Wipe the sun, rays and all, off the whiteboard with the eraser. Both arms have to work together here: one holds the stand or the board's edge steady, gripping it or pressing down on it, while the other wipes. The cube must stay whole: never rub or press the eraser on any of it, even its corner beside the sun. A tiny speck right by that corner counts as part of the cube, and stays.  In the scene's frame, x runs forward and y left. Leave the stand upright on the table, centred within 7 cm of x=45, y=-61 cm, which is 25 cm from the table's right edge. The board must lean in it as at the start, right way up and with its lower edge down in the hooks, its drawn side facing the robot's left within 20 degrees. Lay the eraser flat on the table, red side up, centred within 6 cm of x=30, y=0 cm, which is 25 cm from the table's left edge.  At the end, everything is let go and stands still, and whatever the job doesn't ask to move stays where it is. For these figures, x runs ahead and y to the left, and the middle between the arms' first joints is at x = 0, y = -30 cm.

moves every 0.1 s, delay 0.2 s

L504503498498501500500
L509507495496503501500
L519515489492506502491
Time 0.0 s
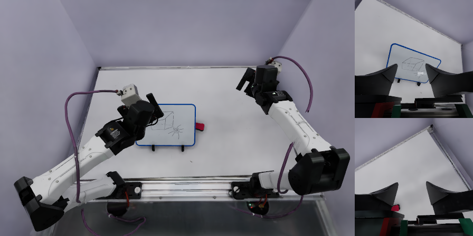C560 R588656383522555580591518462087 L470652352495545589591465523086

L528521484488509503491
L539529477483512503484
L545533472479513504490
L549540466476513505482
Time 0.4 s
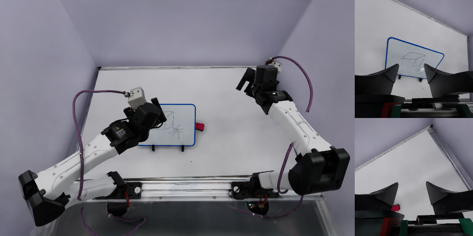C560 R588656383522555580591518462087 L477659349499554584594472519075

L550546462473513506488
L547550459473511508482
L545551458473510509490
L540549461475507509493
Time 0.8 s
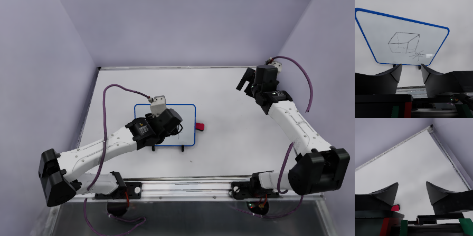C560 R588656383522555580591518462087 L493674339505574567599485509055

L536547465477505508500
L526539474482503506500
L520533481487502505500
L513523490492500502500
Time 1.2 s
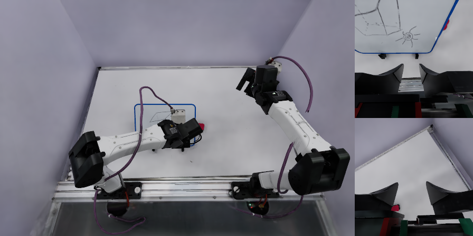C560 R588656383522555580591518462087 L505692328500588547600499502048

L511517496495500501500
L509508500
L508502502
L507498502500499497500
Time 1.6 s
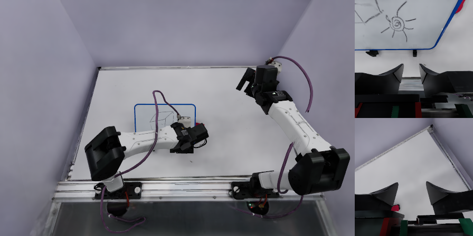C560 R588656383522555580591518462087 L506700325496592539600504500048

L507496503501499497500
L506496503501499497500
L505496503
L504497503
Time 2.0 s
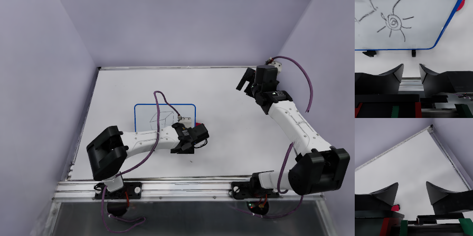C560 R588656383522555580591518462087 L507700325497592539600503500048

L504497502
L503497501
L502498500
hold
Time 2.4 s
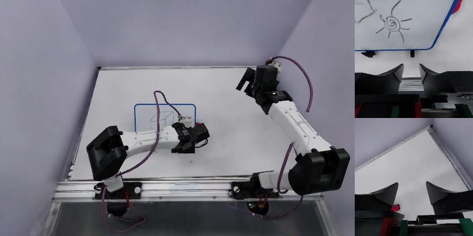C560 R588656383522555580591518462087 L508699326499592540600501501048

hold
hold
L499507502
L500513504
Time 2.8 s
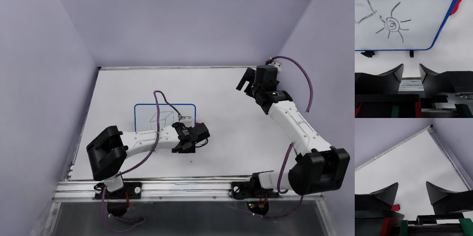C560 R588656383522555580591518462087 L508699326499592540600500501048

L500519506
L498524505
L494526504499502504500
L492524504498502504500
L492520504499502504500
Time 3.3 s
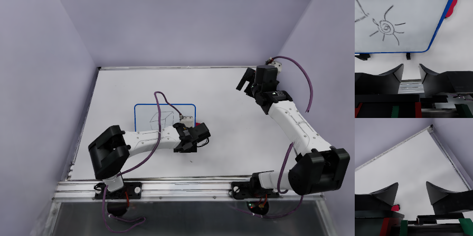C560 R588656383522555580591518462087 L511702327501591541600498502048

L492519503499502503500
L491519503499502504500
L491520502498502504500
L491519502498502504500
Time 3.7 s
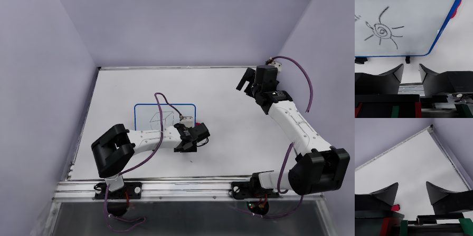C560 R588656383522555580591518462087 L511705329502591541600497501048

L491516501498502504500
L490513499498502504500
L490512498499502504500
L490511498499501504500
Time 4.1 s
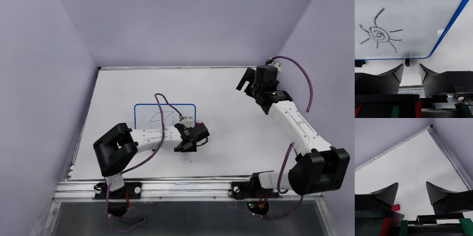C560 R588656383522555580591518462087 L511707330502591541600497501048

L489511498498501504500
L491509498499501504500
L494506499499501503460
L497503499500501502460
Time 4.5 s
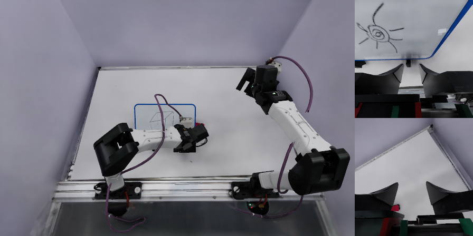C560 R588656383522555580591518462087 L509709330500592540600500501048

L499501500500500501464
L500500500500500500487
L500500500500500500488
L500500500500500500488
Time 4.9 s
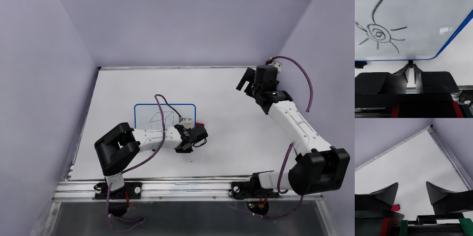C560 R588656383522555580591518462087 L509709329499592540600501500013

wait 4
L497498501
L494497501500498500490
L486497502500496500490
L478497503500493500490
L467497505500490500490
L458497506500487501490
L458497505500486502490
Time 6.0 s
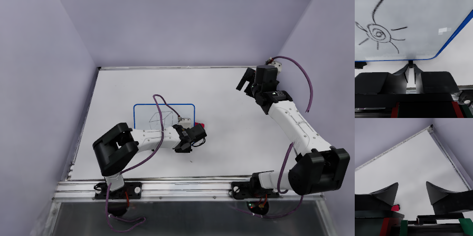C560 R588656383522555580591518462087 L506709330500592540600499502013

L462497503500487502490
L470499502500489502490
L475500501500491502490
L481500500500493502490
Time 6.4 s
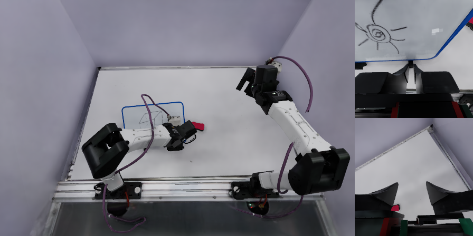C560 R588656383522555580591518462087 L497710332496592539599499512013

L485499499500494502490
L487499498500495502490
L487499498500495502490
L487499498500495502490
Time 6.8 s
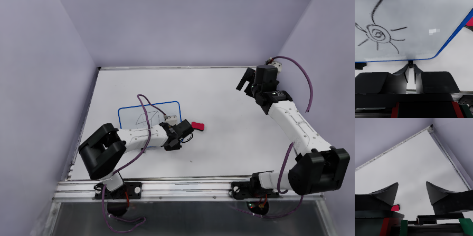C560 R588656383522555580591518462087 L495710333496592539599499514013

L487500498500495502490
L489499498500496502490
L492499499500497502490
L495499499
L497499499
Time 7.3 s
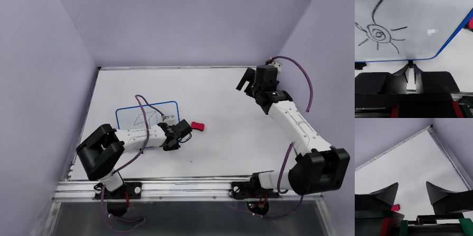C560 R588657383522555580591518462087 L493710333494592540599499517013

L498499499
L498499499
hold
hold
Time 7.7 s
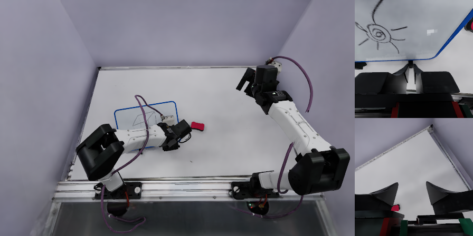C560 R588657383522555580591518462087 L492710333493592540598500519013

hold
hold
L501499500500501500535
L501499500500501500535
L501499500500501500531
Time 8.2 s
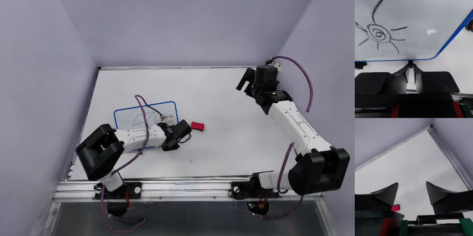C560 R588657383522555580591518462087 L492710332492592539598500519016

L507498504
L509498505502501497500
L509498505502501497500
L509498505502501497500
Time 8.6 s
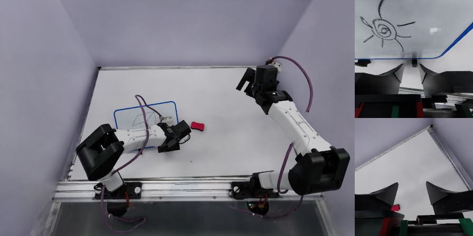C560 R588657383522555580591518462087 L490710331489592537598504519047

L508498505502501497500
L507498504502500497500
L506492500
L505486496
L505477493500502499500
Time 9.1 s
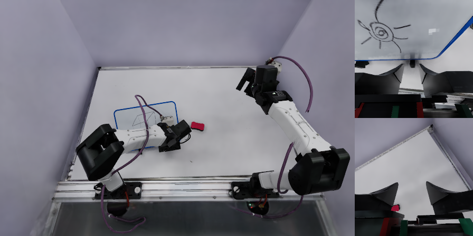C560 R588657383522555580591518462087 L491710332491592539598502519047

L505469490499503500500
L507467490496508502500
L507470491494513504500
L507476495491520507500
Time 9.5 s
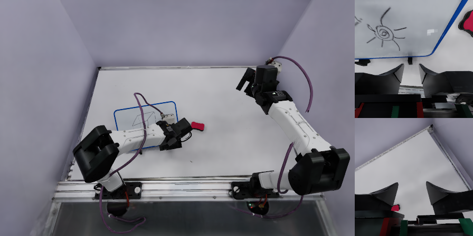C560 R588657383522555580591518462087 L494702332494591541599499516047

L508480495487526508500
L510485499485532509505
L511490500484535510505
L509495503484537509505
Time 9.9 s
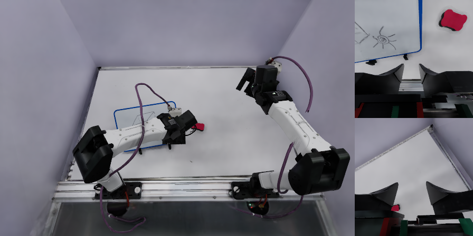C560 R588657383522555580591518462087 L500692335500592539600502496048

L510496503485538508500
L511497505485539506500
L513497506486540505500
L513499507487540503505
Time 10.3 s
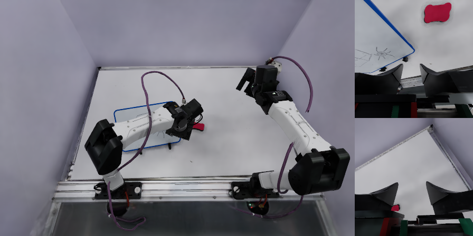C560 R588657383522555580591518462087 L505689339505595530593507464052

L514501508488541502505
L514502508489541501505
L516503509489541500500
L516505510490541498500
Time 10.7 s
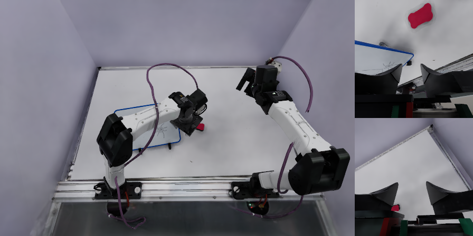C560 R588657383522555580591518462087 L510687345512597522574506433057

L517507510491541497500
L517509510492540496500
L518510510493540495500
L520513510493540494500
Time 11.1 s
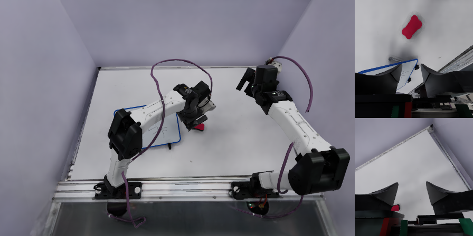C560 R588657383522555580591518462087 L516687351520597513545503411058

L521516510494540493500
L521520510495539492500
L521523508495537491500
L520527504495532491500
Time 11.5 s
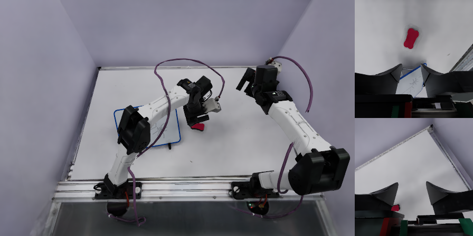C560 R588657383522555580591518462087 L522689358527596505512502401058

L520529502496527491500
L518529498496519492500
L517527497496514493500
L512523494495508495500
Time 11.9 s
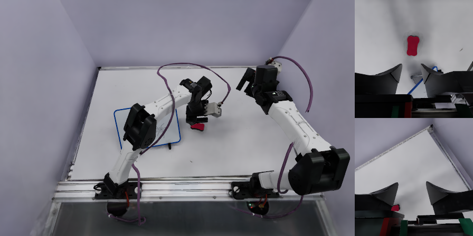C560 R588657383522555580591518462087 L525696361532595498485503401058

L508520491493505496500
L506516490493503497500
L505514489492503497500
L504513489492502498500
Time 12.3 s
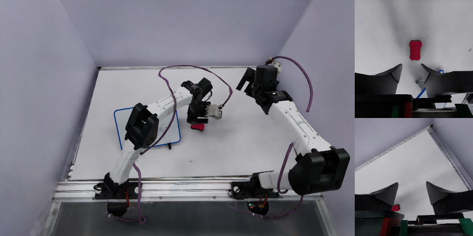C560 R588657383522555580591518462087 L527698362534594498480505402058

L504513488492502498500
L503512490493501499500
L501508492495501499500
L501503495497500499500
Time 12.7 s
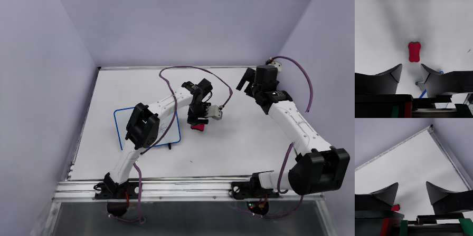C560 R588657383522555580591518462087 L528701361535594494479502402058

L500500497
L500498500
L499498501
L499498501
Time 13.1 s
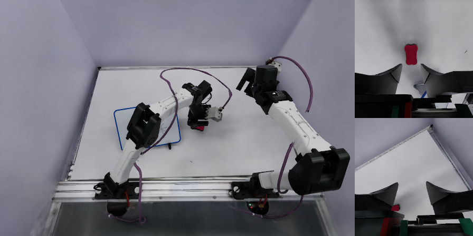C560 R588657383522555580591518462087 L528702359536593491478499402058

L499498501
L500497501
L500497501
L500497501
L500497501
L500497501
L502502501
L504508501501501500500
L507518500
L509526499
L508530498
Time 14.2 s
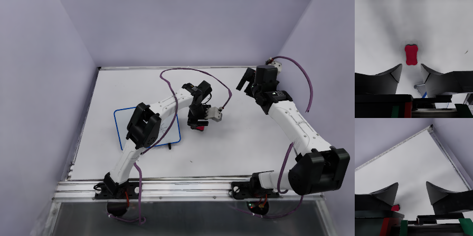C560 R588657383522555580591518462087 L529703360536593491478499402058

L507531498
L506525498
L505518498
L505512498
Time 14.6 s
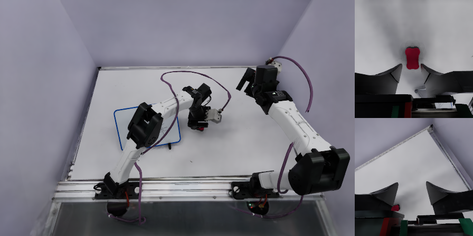C560 R588657383522555580591518462087 L529709360537593492478500402058

L504510497
L503510496
L502511495
L502510495
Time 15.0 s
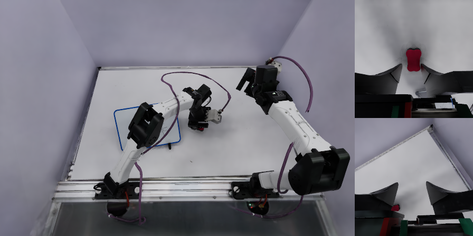C560 R588657383522555580591518462087 L530709361537592492478501402058

L502507496
L501503498
hold
L498499502
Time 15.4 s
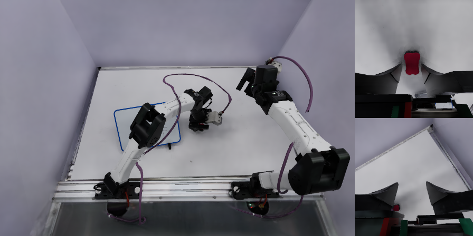C560 R588657383522555580591518462087 L531712359536593491478499403058

L499499502
hold
hold
hold
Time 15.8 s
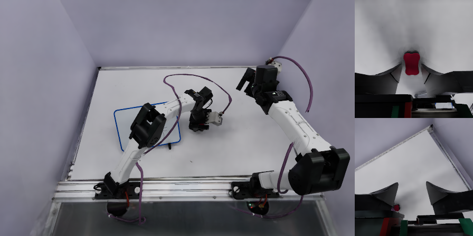C560 R588657383522555580591518462087 L531712359536593491478499402058

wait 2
L499499501500501500460
L500499501500501500460
L500499500500501500460
L500499500500501500469
L500498500500501500469
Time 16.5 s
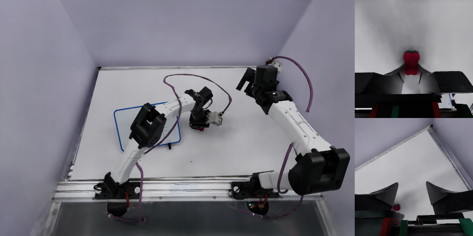C560 R588657383522555580591518462087 L531712359535593491478499402032

L500498500500501500469
hold
hold
hold
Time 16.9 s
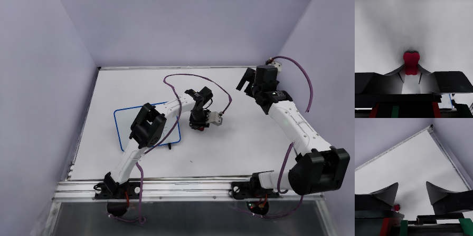C560 R588657383522555580591518462087 L531712359535593491478499403032

hold
hold
hold
L500492501500499499490
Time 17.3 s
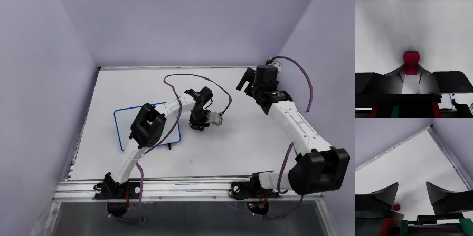C560 R588657383522555580591518462087 L530712359535593491477499403032

L500484502500498499490
L500467507501492497490
L501452511501486495490
L499439517502476492490
L497427524502468489490
L494421529503463486490
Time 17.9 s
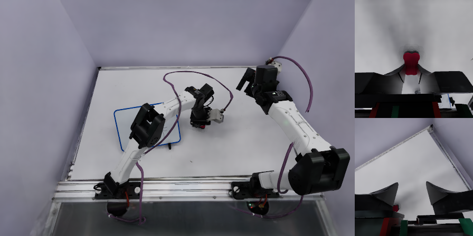C560 R588657383522555580591518462087 L532705361537592493484500401032

L495417532504461484490
R493502497499498501500 L495421531503460482490
R487504495497497501500 L497425530503460480490
R471509488494494503494 L498429531502461478490
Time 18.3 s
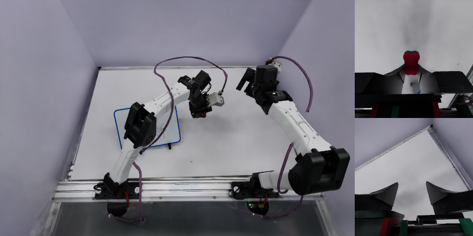C560 R588657383522555580591518462087 L531688370546588508516501401032

R457513481492490504494 L499429533503461477490
R438518473489487505489 L499428535503462474490
R430521467486485506493 L500425535504462472490
R426524460484485505489 L499423535504463470490
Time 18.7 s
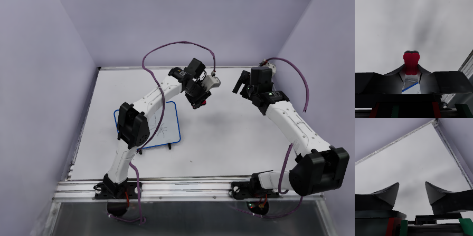C560 R578660379515561578593517469079 L529675377553582524549494413032

R426526457483485504493 L498423534504464469490
R426527456482486503489 L498430531504469470490
R427525456483487502493 L497437527503472472490
R428522456484489501490 L497449522503478477490
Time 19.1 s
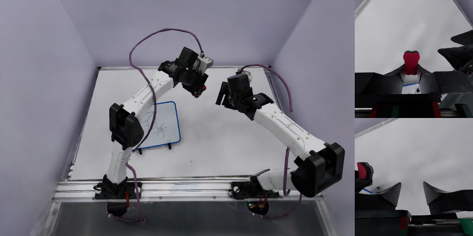C560 R554668367499573568597516485067 L528659386559569542571480432032

R429520455485489500494 L498457517503483481490
R431521453485490498490 L499465512504488486490
R433523452485490497493 L498470509505492489490
R436525450486491495492 L497472507506494492490
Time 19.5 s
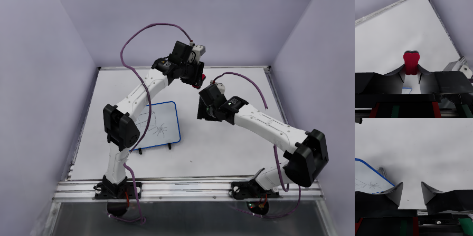C560 R530677354490583555599513498056 L528652390561562550577468445032

R437526449486490494500 L496472506506495493490
R442526450487491493500 L496472506507495493490
R445527452488492492500 L496471506507496494490
R457525460491494493500 L497473506507497494490
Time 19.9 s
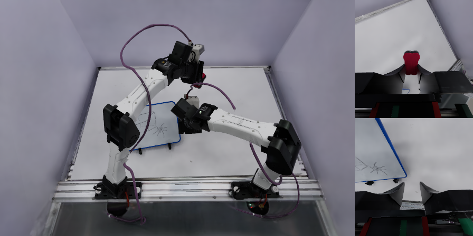C560 R509686340489590541599507511048 L528652391561561550578466447032

R466524467493495493500 L499478506506498495490
R480519479495497495500 L501489505504499497490
R486515488496499497500 L502500502
R493507494498500498500 L501507501
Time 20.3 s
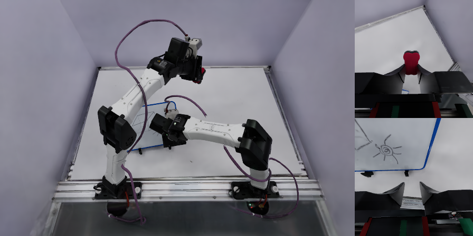C560 R496696330492594534598502519048 L527643392563553556577465447032

R495501496 L500509499
R496497496 L500508499
R496495496 L501507499
R496496496 L501505500
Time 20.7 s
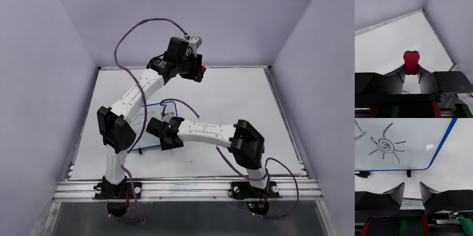C560 R495699329494595532598500519048 L527644392563553557577465447032

R497497496 L501504500
R499499497 L501503500
R502502498 L501503500
R503502499 L501503500
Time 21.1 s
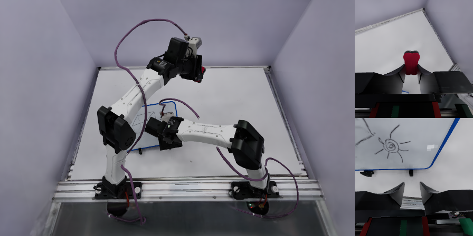C560 R494697328493594532598501519048 L527644392563553557577465447032

L501503500
L501503500
L501503500
L500503500
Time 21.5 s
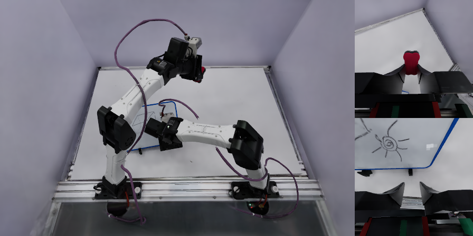C560 R494698328494595532598500519048 L527644392563553557577465447032

L500503500
L501503500
R498506502 L500503500
R495512504 L500502500
R494517506
R494520508
R494518508
R495514509 L500498500
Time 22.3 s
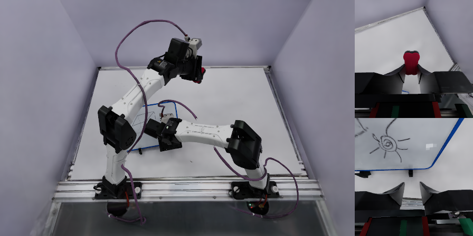C560 R493701328495595531598499519048 L527645392562554556578465448032

R497513508 L500498500
R500514508
R501515508 L500498500
R503516508 L500498500
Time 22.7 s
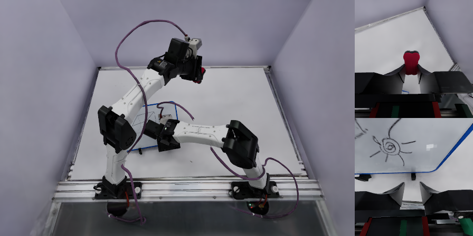C560 R491703329493595532598501519048 L527645392562555556578465448032

R504516507
R506515506
R506512505
R507510504
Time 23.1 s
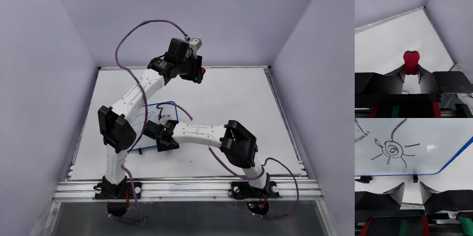C560 R490705330492594532598502519048 L527645392562555556578465448032

R507509504
R507509504
R507509504
R506508504499499498460
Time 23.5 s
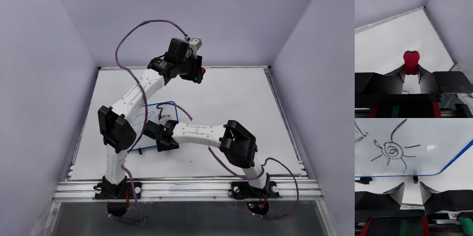C560 R490706330492594532598502519048 L527645392562555556578465447032

R503505503499500499460
R501503501499500500465
R499501499500499501487
R499501499500499500488
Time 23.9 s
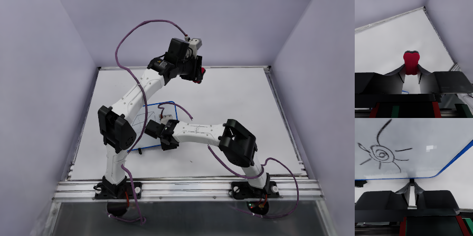C560 R492707331494595532598500519013 L527645392562555556578465447032

R499501499500499500488
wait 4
R503499500500502500490
R506497501500503500490
R513497502500507500490
R519497502500510500490
R529497503500516500490
R539497505499521498490
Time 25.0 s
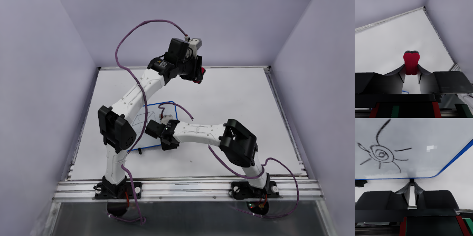C560 R492707331492594532598502518013 L527645392562555556578465447032

R550497508499527497490
R559497510498530495490
R563497511499532494490
R565497513499534493490
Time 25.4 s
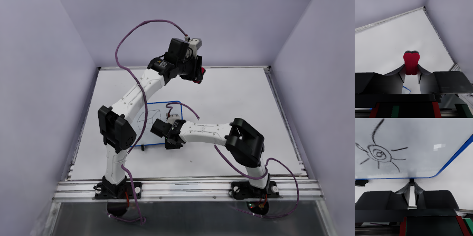C560 R499707332492594532600507503013 L527645392562555556578465447032

R565497513500535492490
R565496514500535492490
R566496515500535491490
R567496517500535491490
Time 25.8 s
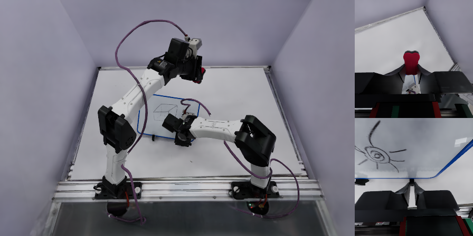C560 R511708336499595530597508477013 L527645392562555556578465447032

R500500500500500500490
R500500500500500500490
R493499498501495499490
R495499498
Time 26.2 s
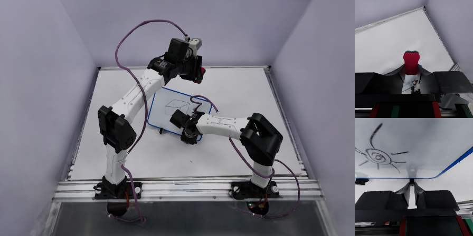C560 R516708338501596529594509467013 L527645392562555556578465447032

R495500498
R495499498
R495499498
R496497498502500497490
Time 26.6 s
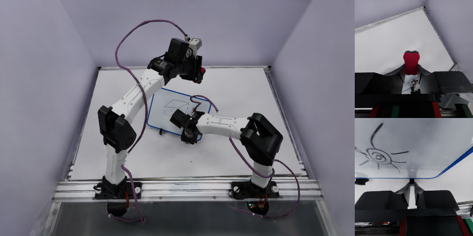C560 R516708338501596529595508469013 L527645392562554556578465447032

R496495499503500494490
R497493499504501492490
R497491499504501491490
R501491500503503494490
R504491501503505496490
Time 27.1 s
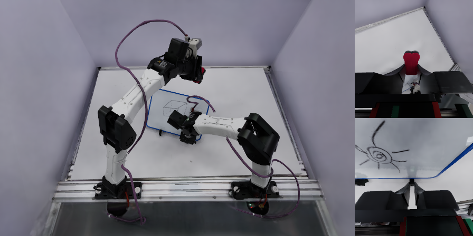C560 R515708338507595531596503471013 L527645392562554556578465447032

R513491504502509497490
R518491506502511497490
R526491509502516497490
R533491511502520497490
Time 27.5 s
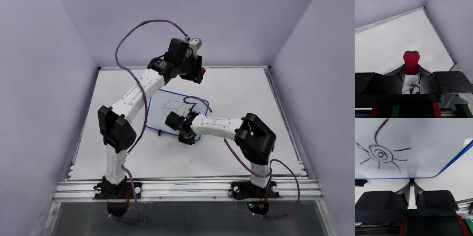C560 R514708338508595531595502470013 L527645392562554556578465447032

R542491513502525497490
R551491516502528496490
R556491519502530495490
R557491519502530494490
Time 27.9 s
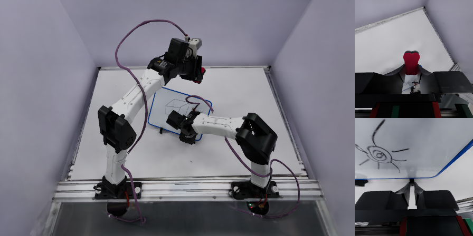C560 R518708340510595530591504458013 L527645392562554556578465447032

R556491518502529494490
R556491518502529493490
R558491519502529493490
R558491520502529493490
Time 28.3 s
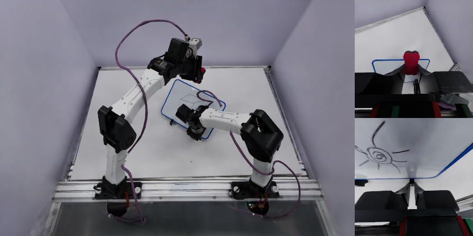C560 R528708345515596525579504439013 L527645392562554556578465447032

R558491520503529492490
R557490521503529492490
R555490522503529492490
R553490523502528493490
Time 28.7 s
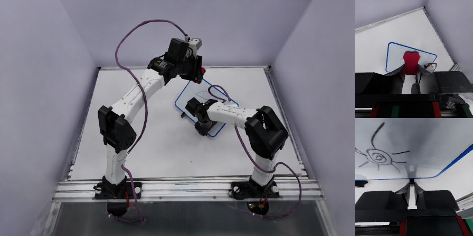C560 R539708351521596520563502423013 L527645392562554556578465447032

R551490525502528493490
R549490526503527493490
R539490521503522493490
R537490519503520493490
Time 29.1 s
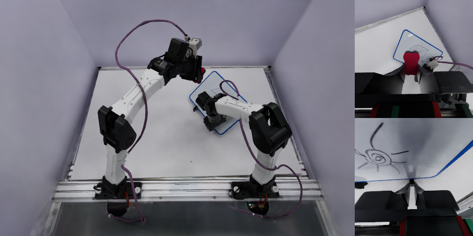C560 R550708357526596513545500411013 L527645392562554556578465447032

R534490517503518493490
R534490517502517493490
R534492516502517493490
R532493514502515493490
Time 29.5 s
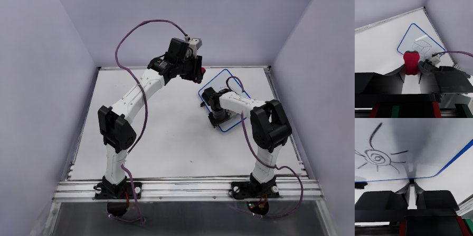C560 R555708361527596510534500406013 L527645392562554556578465447032

R529494511502513493490
R528495510502513493490
R527495509502512493490
R528496510502512493490
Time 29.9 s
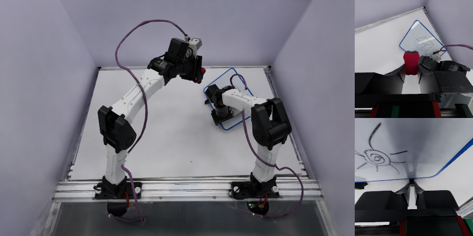C560 R557708363528596508528500404013 L527645392562554556578465447032

R529497510502512493490
R529498510502512493490
R527498509502511493490
R525498507502510493490
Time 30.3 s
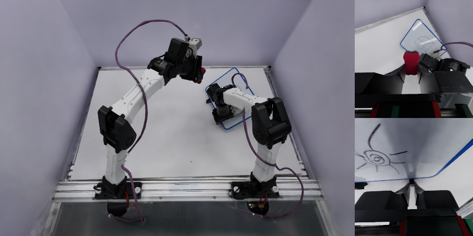C560 R559708365528596507525500403013 L527645392562554556578465447032

R524497507502510492490
R524498506502509492490
R524497506502509492490
R523498505502508493490
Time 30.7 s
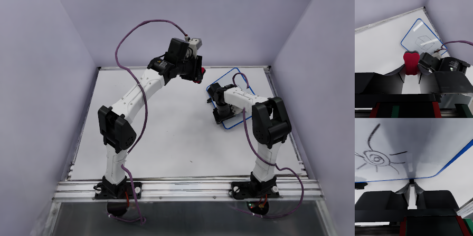C560 R559708365528596506523500403013 L527645392562554556578465447032

R519498503501506493490
R512498501501503494490
R507498499500500495490
R505498499500499496490
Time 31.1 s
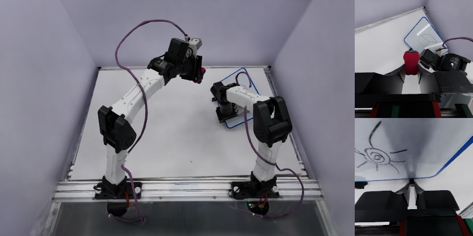C560 R564708367531595505515501401013 L527645392562554556578465447032

R504498498500499497490
R503498498500499497490
R502498498
R500498498
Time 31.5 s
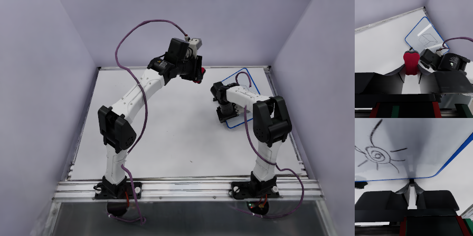C560 R565708367534594506514501401013 L527645392563554556578465447032

R499498498
R497498497
R496498497
R496498497
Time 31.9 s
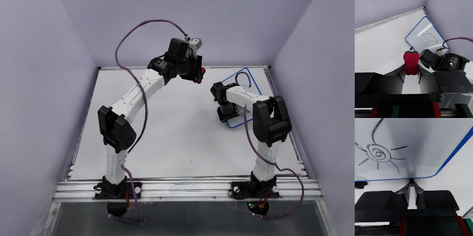C560 R566708367536593506515501401013 L527645392563554556578465447032

R496499498
R497498498
R497499498499499502535
R497499498499499502535
R497499498499499502531
R496499500
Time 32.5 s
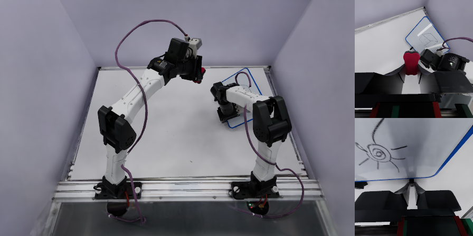C560 R567708367537593505515500401045 L527645392563554556578465447032

R496499501
R496499501
R495499501
R495499501
R496499501
R494493501
R492486501
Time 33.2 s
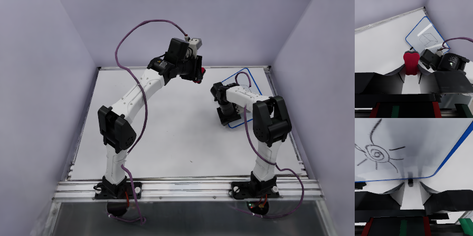C560 R566708366537593505515499401047 L527645392563554556578465447032

R491479498501500503500
R489472495502500504500
R490470488502500508500 L507504497500501500490
R491471481502499511500 L513508495500502500490
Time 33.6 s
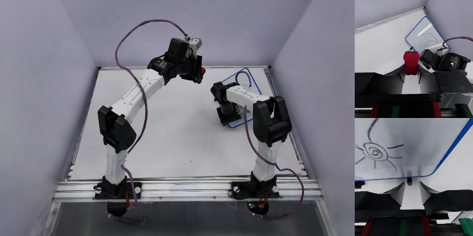C560 R566706365535594503515498401047 L527645392563554556578465447032

R496476469502498517500 L527518489500505500490
R502483458500496522500 L540528483499507501490
R507485457504493527500 L558545474498510501490
R511484465510491531500 L568558469497512502490
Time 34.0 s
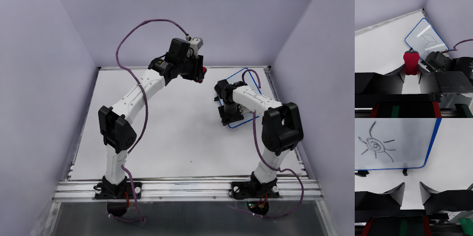C560 R565697356522597506516502401047 L531645391564552556576466445032

R511484473516488531500 L573573469496512503490
R510484479521485530500 L574584471495512504490
R510484487525482526500 L571588473494510504490
R512485491528480523500 L568586473495510504490
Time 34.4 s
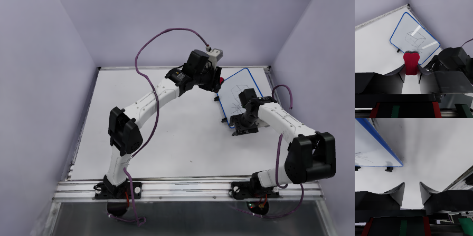C560 R573692342494598516516517403047 L553653379573550546566466433032

R514484496532478518500 L560577477496508503490
R516483499534477515500 L554565482498506502490
R517482503537477510500 L542548490499503500490
R518481505539476507500 L531537497
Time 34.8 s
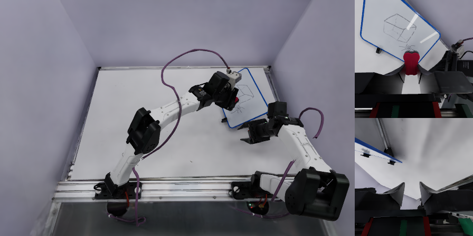C560 R581689337474588539520544413047 L572675370576555536559466427032

R518482508540477502500 L518528501
R520481509541477499500 L509524502
R520480513542478495500 L505524501497499502490
R523480515543479492500 L504524500497499502490
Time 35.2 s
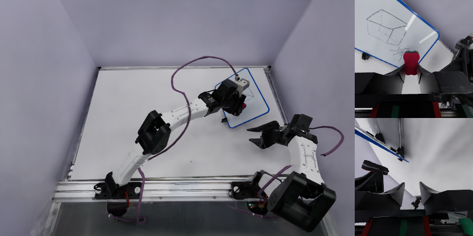C560 R590686336464572560527569433047 L579678369577552536557466426032

R523482518542480490500 L504525499497500503490
R524483520542481488500 L503527499496500503490
R524484524541483485500 L502526498496500503490
R525484526541484483500 L501520497497500503490
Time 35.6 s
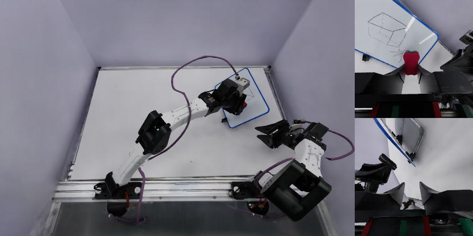C560 R599682340460552575539584463047 L579679369578552536557466426032

R521485529537487483500 L500508498
R519486530533488484500 L500500498
R512489528526491487500 L500498498
R508490527521492490500 L500498498
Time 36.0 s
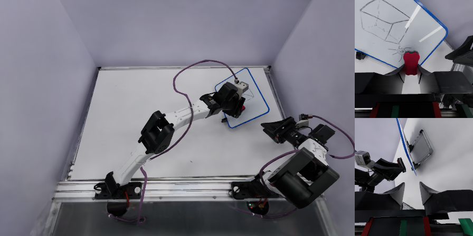C560 R606681347458534584554584493047 L579685369576555535559465427032

R502491519515494494500 L500498498
R498491512510494497500 L499498499
R496492506507495499500 L499498499
R495495504505496500500 L499498500
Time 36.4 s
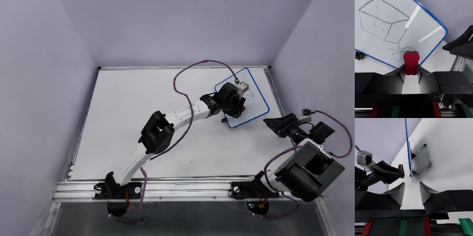C560 R609680352459526587561579505047 L580685369576555535558465427032

R494495503505496501500 L499498500
R494496503504496501500 L499498500
R494497502503496501500 L499498500
R497499501502497501500 L499498500
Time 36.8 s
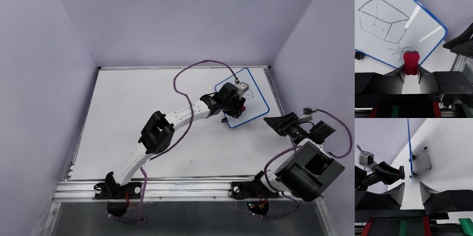C560 R609679353458524587562578508047 L580685369576555535558465427032

L500497500
L500497501
L500497501
L500497501
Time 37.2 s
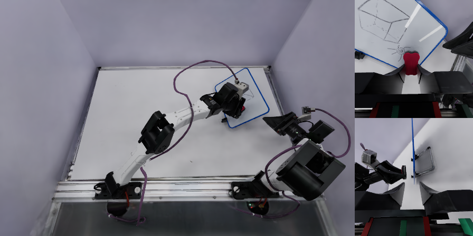C560 R608678353455522587561579512047 L580685369576555534559465427032

L500497501
L500498501
L500498501
R500503508 L500498501
R499505517 L500498501
R497506524498501500494 L500498501
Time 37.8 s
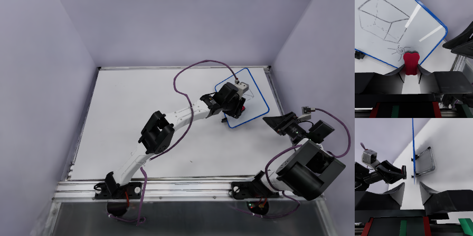C560 R608678354455522587561579512047 L580685369576555534559465427032

R497505526499502499494 L500498501
R501502525500504497495 L500498501
R504499522501505496500 L500498501
R505499520501505496500 L500498500
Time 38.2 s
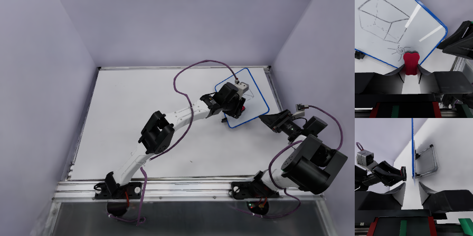C560 R604681359451522584558581512042 L580685369576555534559465427032

R505498518501505496500
R505499517501504497500
R505498516502504497500
R505498517502504497500
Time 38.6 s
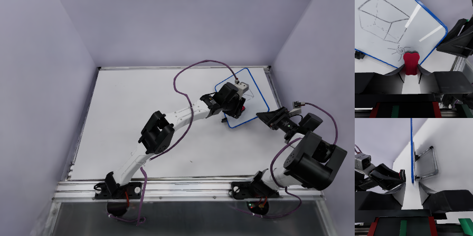C560 R603682362452523585558581511041 L580685369576555534559465427032

R505496516502504496500
R506496514502504496500
R508495511502504496500
R509494510502504496500
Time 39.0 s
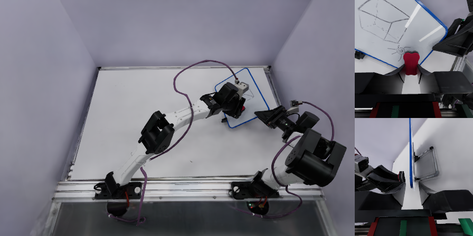C560 R602683365452523584558581511041 L580685369576555534559465427032

R508494509502504496500
R508494509502503496500
R507494508502503497500
R506493507502502497500
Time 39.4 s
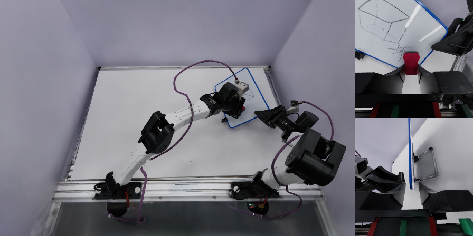C560 R603683365454524585559580509041 L580685369576555534559465427032

R504495505
R502497503501500499460
R500499500501500500460
R499499500501499500473
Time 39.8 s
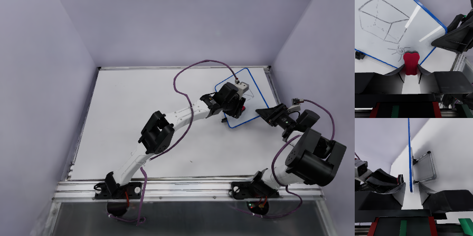C560 R604682367456524587561579509027 L580685369576555535558465427032

hold
L500502500
L500502500
hold
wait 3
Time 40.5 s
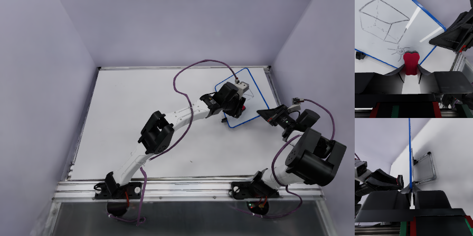C560 R604682367456524587561578510004 L580684369576555535558465427032

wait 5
L507511502
L514520505500501501490
L518525506
L518538504498502504490
L511546498496501507490
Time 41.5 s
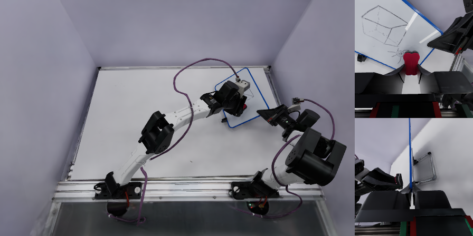C560 R604682367456523587561578510004 L583680371579550536557465426032

L507544495496501507490
L504536494496501506490
L504528496498501504490
L501525501498501503490
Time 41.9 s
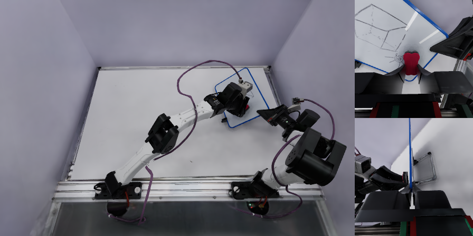C560 R604682367456523587561578510004 L586688371577553535557465426032

L497527504498500504490
L494530505498500504490
L491532507498500504490
L488534506498501504490
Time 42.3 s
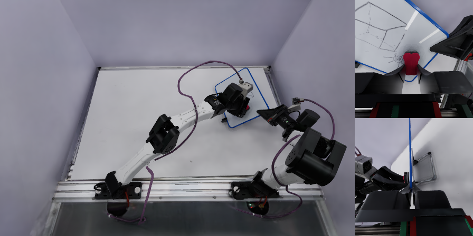C560 R604682367456523587561578510004 L586688371578553535557465426031

L485535506498501504490
L484528512
L483519517
L482519520
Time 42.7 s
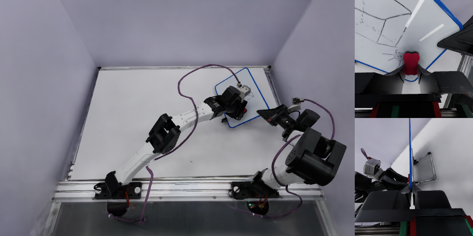C560 R604682367456523587561578510004 L584694372577555533557465426031

L481520521
L482520521
L484521518
L488521515
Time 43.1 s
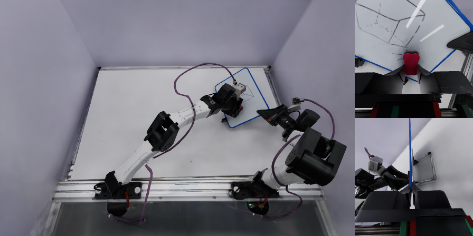C560 R604682367456523587561578510004 L580695378576555535559466427031

L490523513
L486515508
L482508504
L473503501
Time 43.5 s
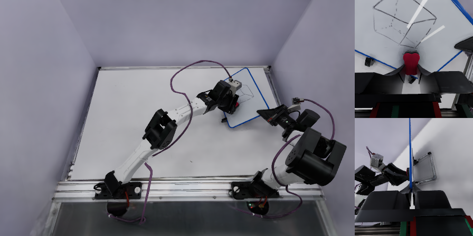C560 R604682367456523587561578510004 L577695382576555535559466426031

L468493499
L473475502502502497490
L480465506505502494490
L485469506505502494490
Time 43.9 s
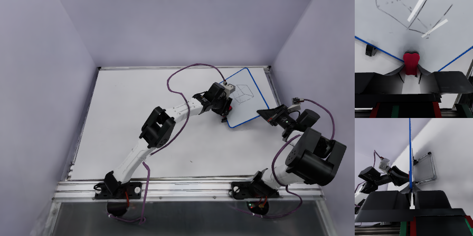C560 R604682367456523587561578510004 L567701380572561532561466429031

L486481503503502496490
L487492501501502498490
L487497501
L488496501
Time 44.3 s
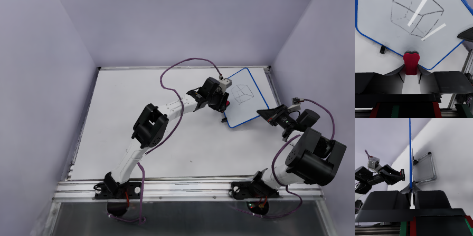C560 R604682367455523587561578511004 L564693382575557535560466427031

L488492502
L489489502501502498490
L490488502502502498490
L493491502502502498490
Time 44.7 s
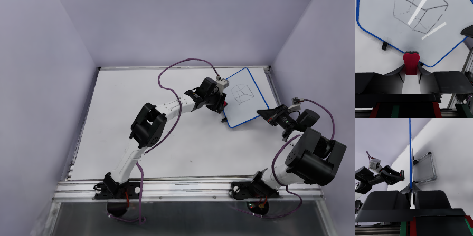C560 R604682367455523586561578511004 L561693381574558534560466428031

L495494501501502498490
L496497501
L496498501
L496498501
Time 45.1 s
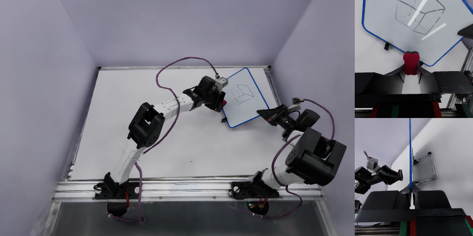C560 R604682367455523586561578511004 L560691382575557535559466427031

L496497501
L497497501
L498496501
L500496500
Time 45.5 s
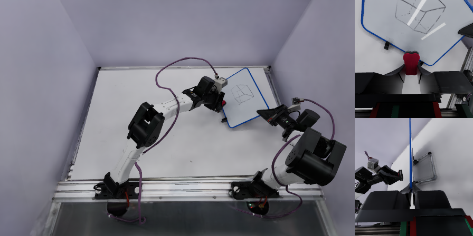C560 R604682367455523586561578511004 L559692382575557534559465427031

L501498499
hold
L500502499
L500503499
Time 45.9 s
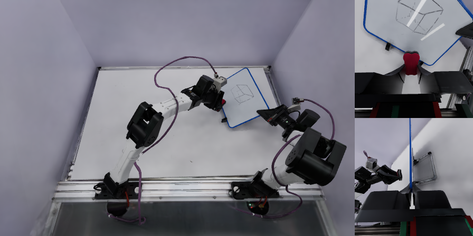C560 R604682367455523586561578511004 L559690382576555534558465426031

L500503500
L500502500
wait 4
R501501500499501500540 L493500500500500502490
R501501500499501500540 L486499500501499503490
R501500500500501500537 L469498499502498506490
R502500501500501499507 L454496499502497509490
R506498495 L435492501504496512490
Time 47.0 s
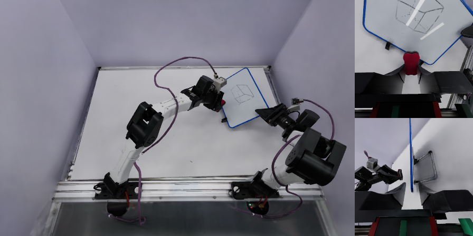C560 R603682367454523586560580510043 L556692381575557533558466426031

R509495489 L422491503505495514490
R514492476 L412497498504494517490
R519490466502500497500 L408503495503495519490
R516492466 L408509490501496521490
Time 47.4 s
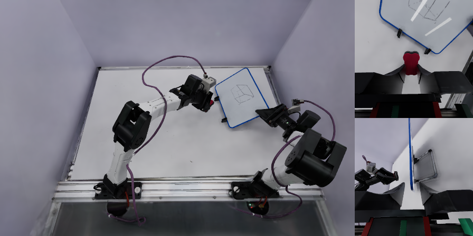C560 R605681364455523586559580509047 L536687381568563538564475427031

R510496470 L408514486499497521490
R502500482500496500500 L407517482497498521490
R499499491500496499500 L406518479495499521490
R500496498501497498500 L407519475494500520490
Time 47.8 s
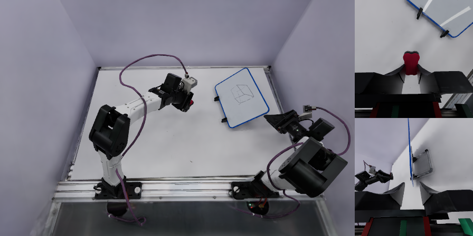C560 R610679355457523587559580508047 L509687378556571543570488430031

R502495500502498497500 L409519472493500520490
R504493502503498496500 L410523467491501519490
R505492503504499496500 L412524465489502518490
R505492503503499496500 L413528462488503516490
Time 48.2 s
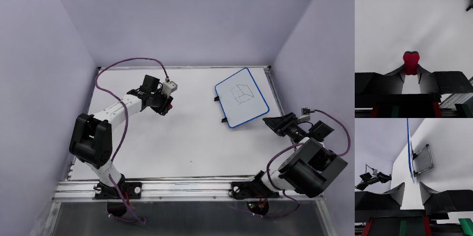C560 R609680353455524586558581507047 L481689373543579543573497432031

R505494503503500497500 L415531458487504515490
R503496502 L424534456486505512490
R501499501 L434535457486506510490
L451535463487507507490
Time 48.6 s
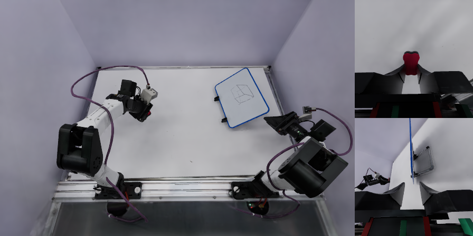C560 R610679354455523586560580510047 L453695365530587539575504434031

L463535467488507504490
L477534473490507502490
L485534478491506500490
L494532484492504499490
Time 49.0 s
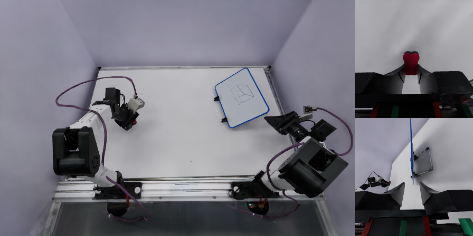C560 R610678354455523586561578511047 L438703358524591533573505432031

R499501499 L498530489493503499490
R499502499 L501523491493502498490
R499502499 L502518491493501498490
R499502499 L502514490493500498490
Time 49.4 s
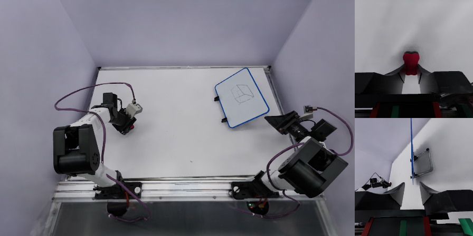C560 R610678354455523587562578511047 L436708356524592530570505429031

R499502499 L502514489493500498490
R499502499 L502514489493500498490
R499502499 L502514488493500498490
R499502499 L502512489493500498490
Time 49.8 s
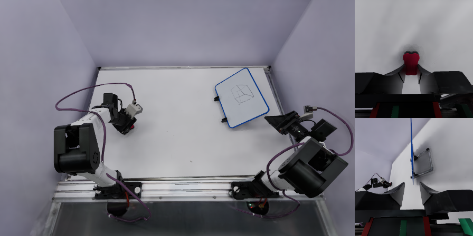C560 R610678354455522587561578511047 L436709357524592531570505429031

R499502499 L502508491495500498490
R499502499 L501503494497500499490
R499502499 L501501496
R499502499 L501500496
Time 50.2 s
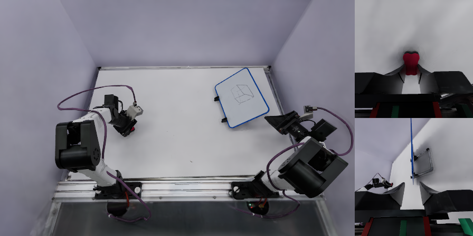C560 R610678354455522587561578511047 L436712355526593527570501429031

R499502499 L501500497
R499502499 L500500498
hold
hold
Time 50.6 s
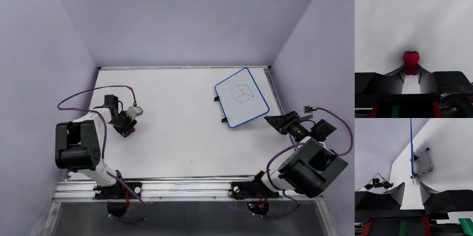C560 R610678354455523587561579511047 L437712354526593525570500429031

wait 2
L500499500500500500523
L500498500500500500523
L500498500500500500521
L500496501
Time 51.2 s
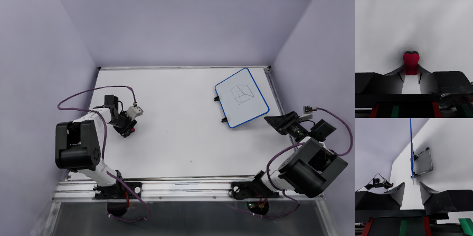C560 R610678354455523586561579511047 L437712354526593525570499429051

L499488500
L498480500
L495464499
L493448501503500500500
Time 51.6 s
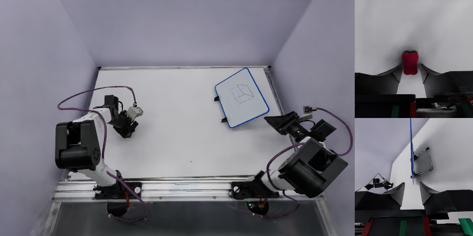C560 R610678354455523586561579511047 L437712352526594522570497429053

L492445503504500500500
L494451501503500500500
L497471497
L499485496
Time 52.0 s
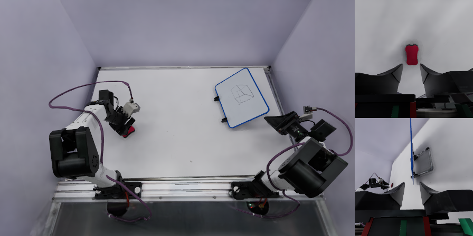C560 R610678354455523586561579511047 L434699353526593526571500429053

L500491499
L500491503
L499490506503500500500
L499491507504500501500
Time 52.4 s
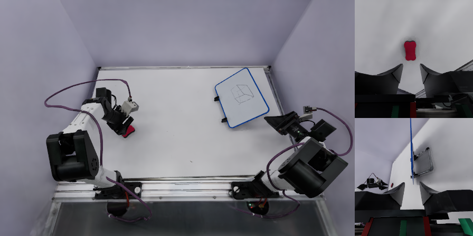C560 R610678354455523586561579511047 L434697350526594522570497429053

L499492506504500501500
L499495503
L500497502
L500500502
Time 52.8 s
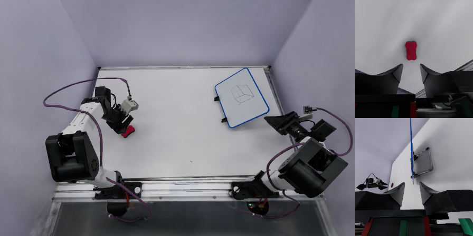C560 R610678354455523586561579511047 L434695351526593524570499429053

hold
hold
hold
hold
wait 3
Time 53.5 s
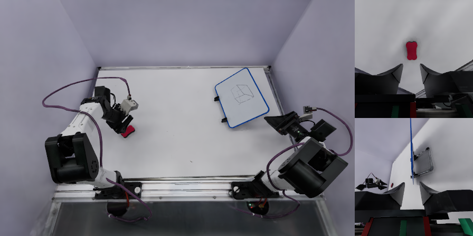C560 R610678354455523586561579511047 L434695352526593525570500429053

hold
hold
hold
hold
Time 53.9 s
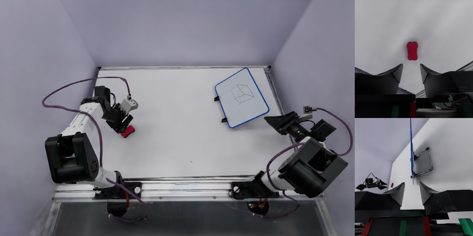C560 R610678354455523586561579511047 L434695352526593526570500429053

L499501499
hold
hold
hold
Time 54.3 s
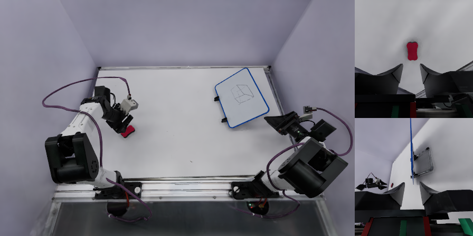C560 R610678354455523586561579511047 L434695352526593526570500429053

hold
hold
hold
hold
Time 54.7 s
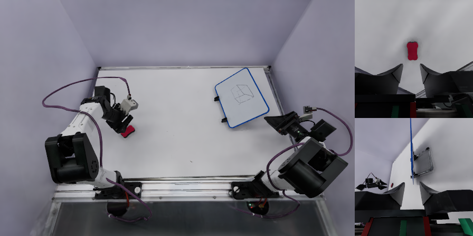C560 R610678354455523586561579511047 L434695352526593526570500429053

hold
hold
hold
hold
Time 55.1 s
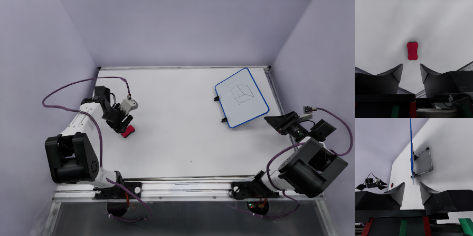C560 R610678354455523586561579511047 L434695352526593526570500429053

done
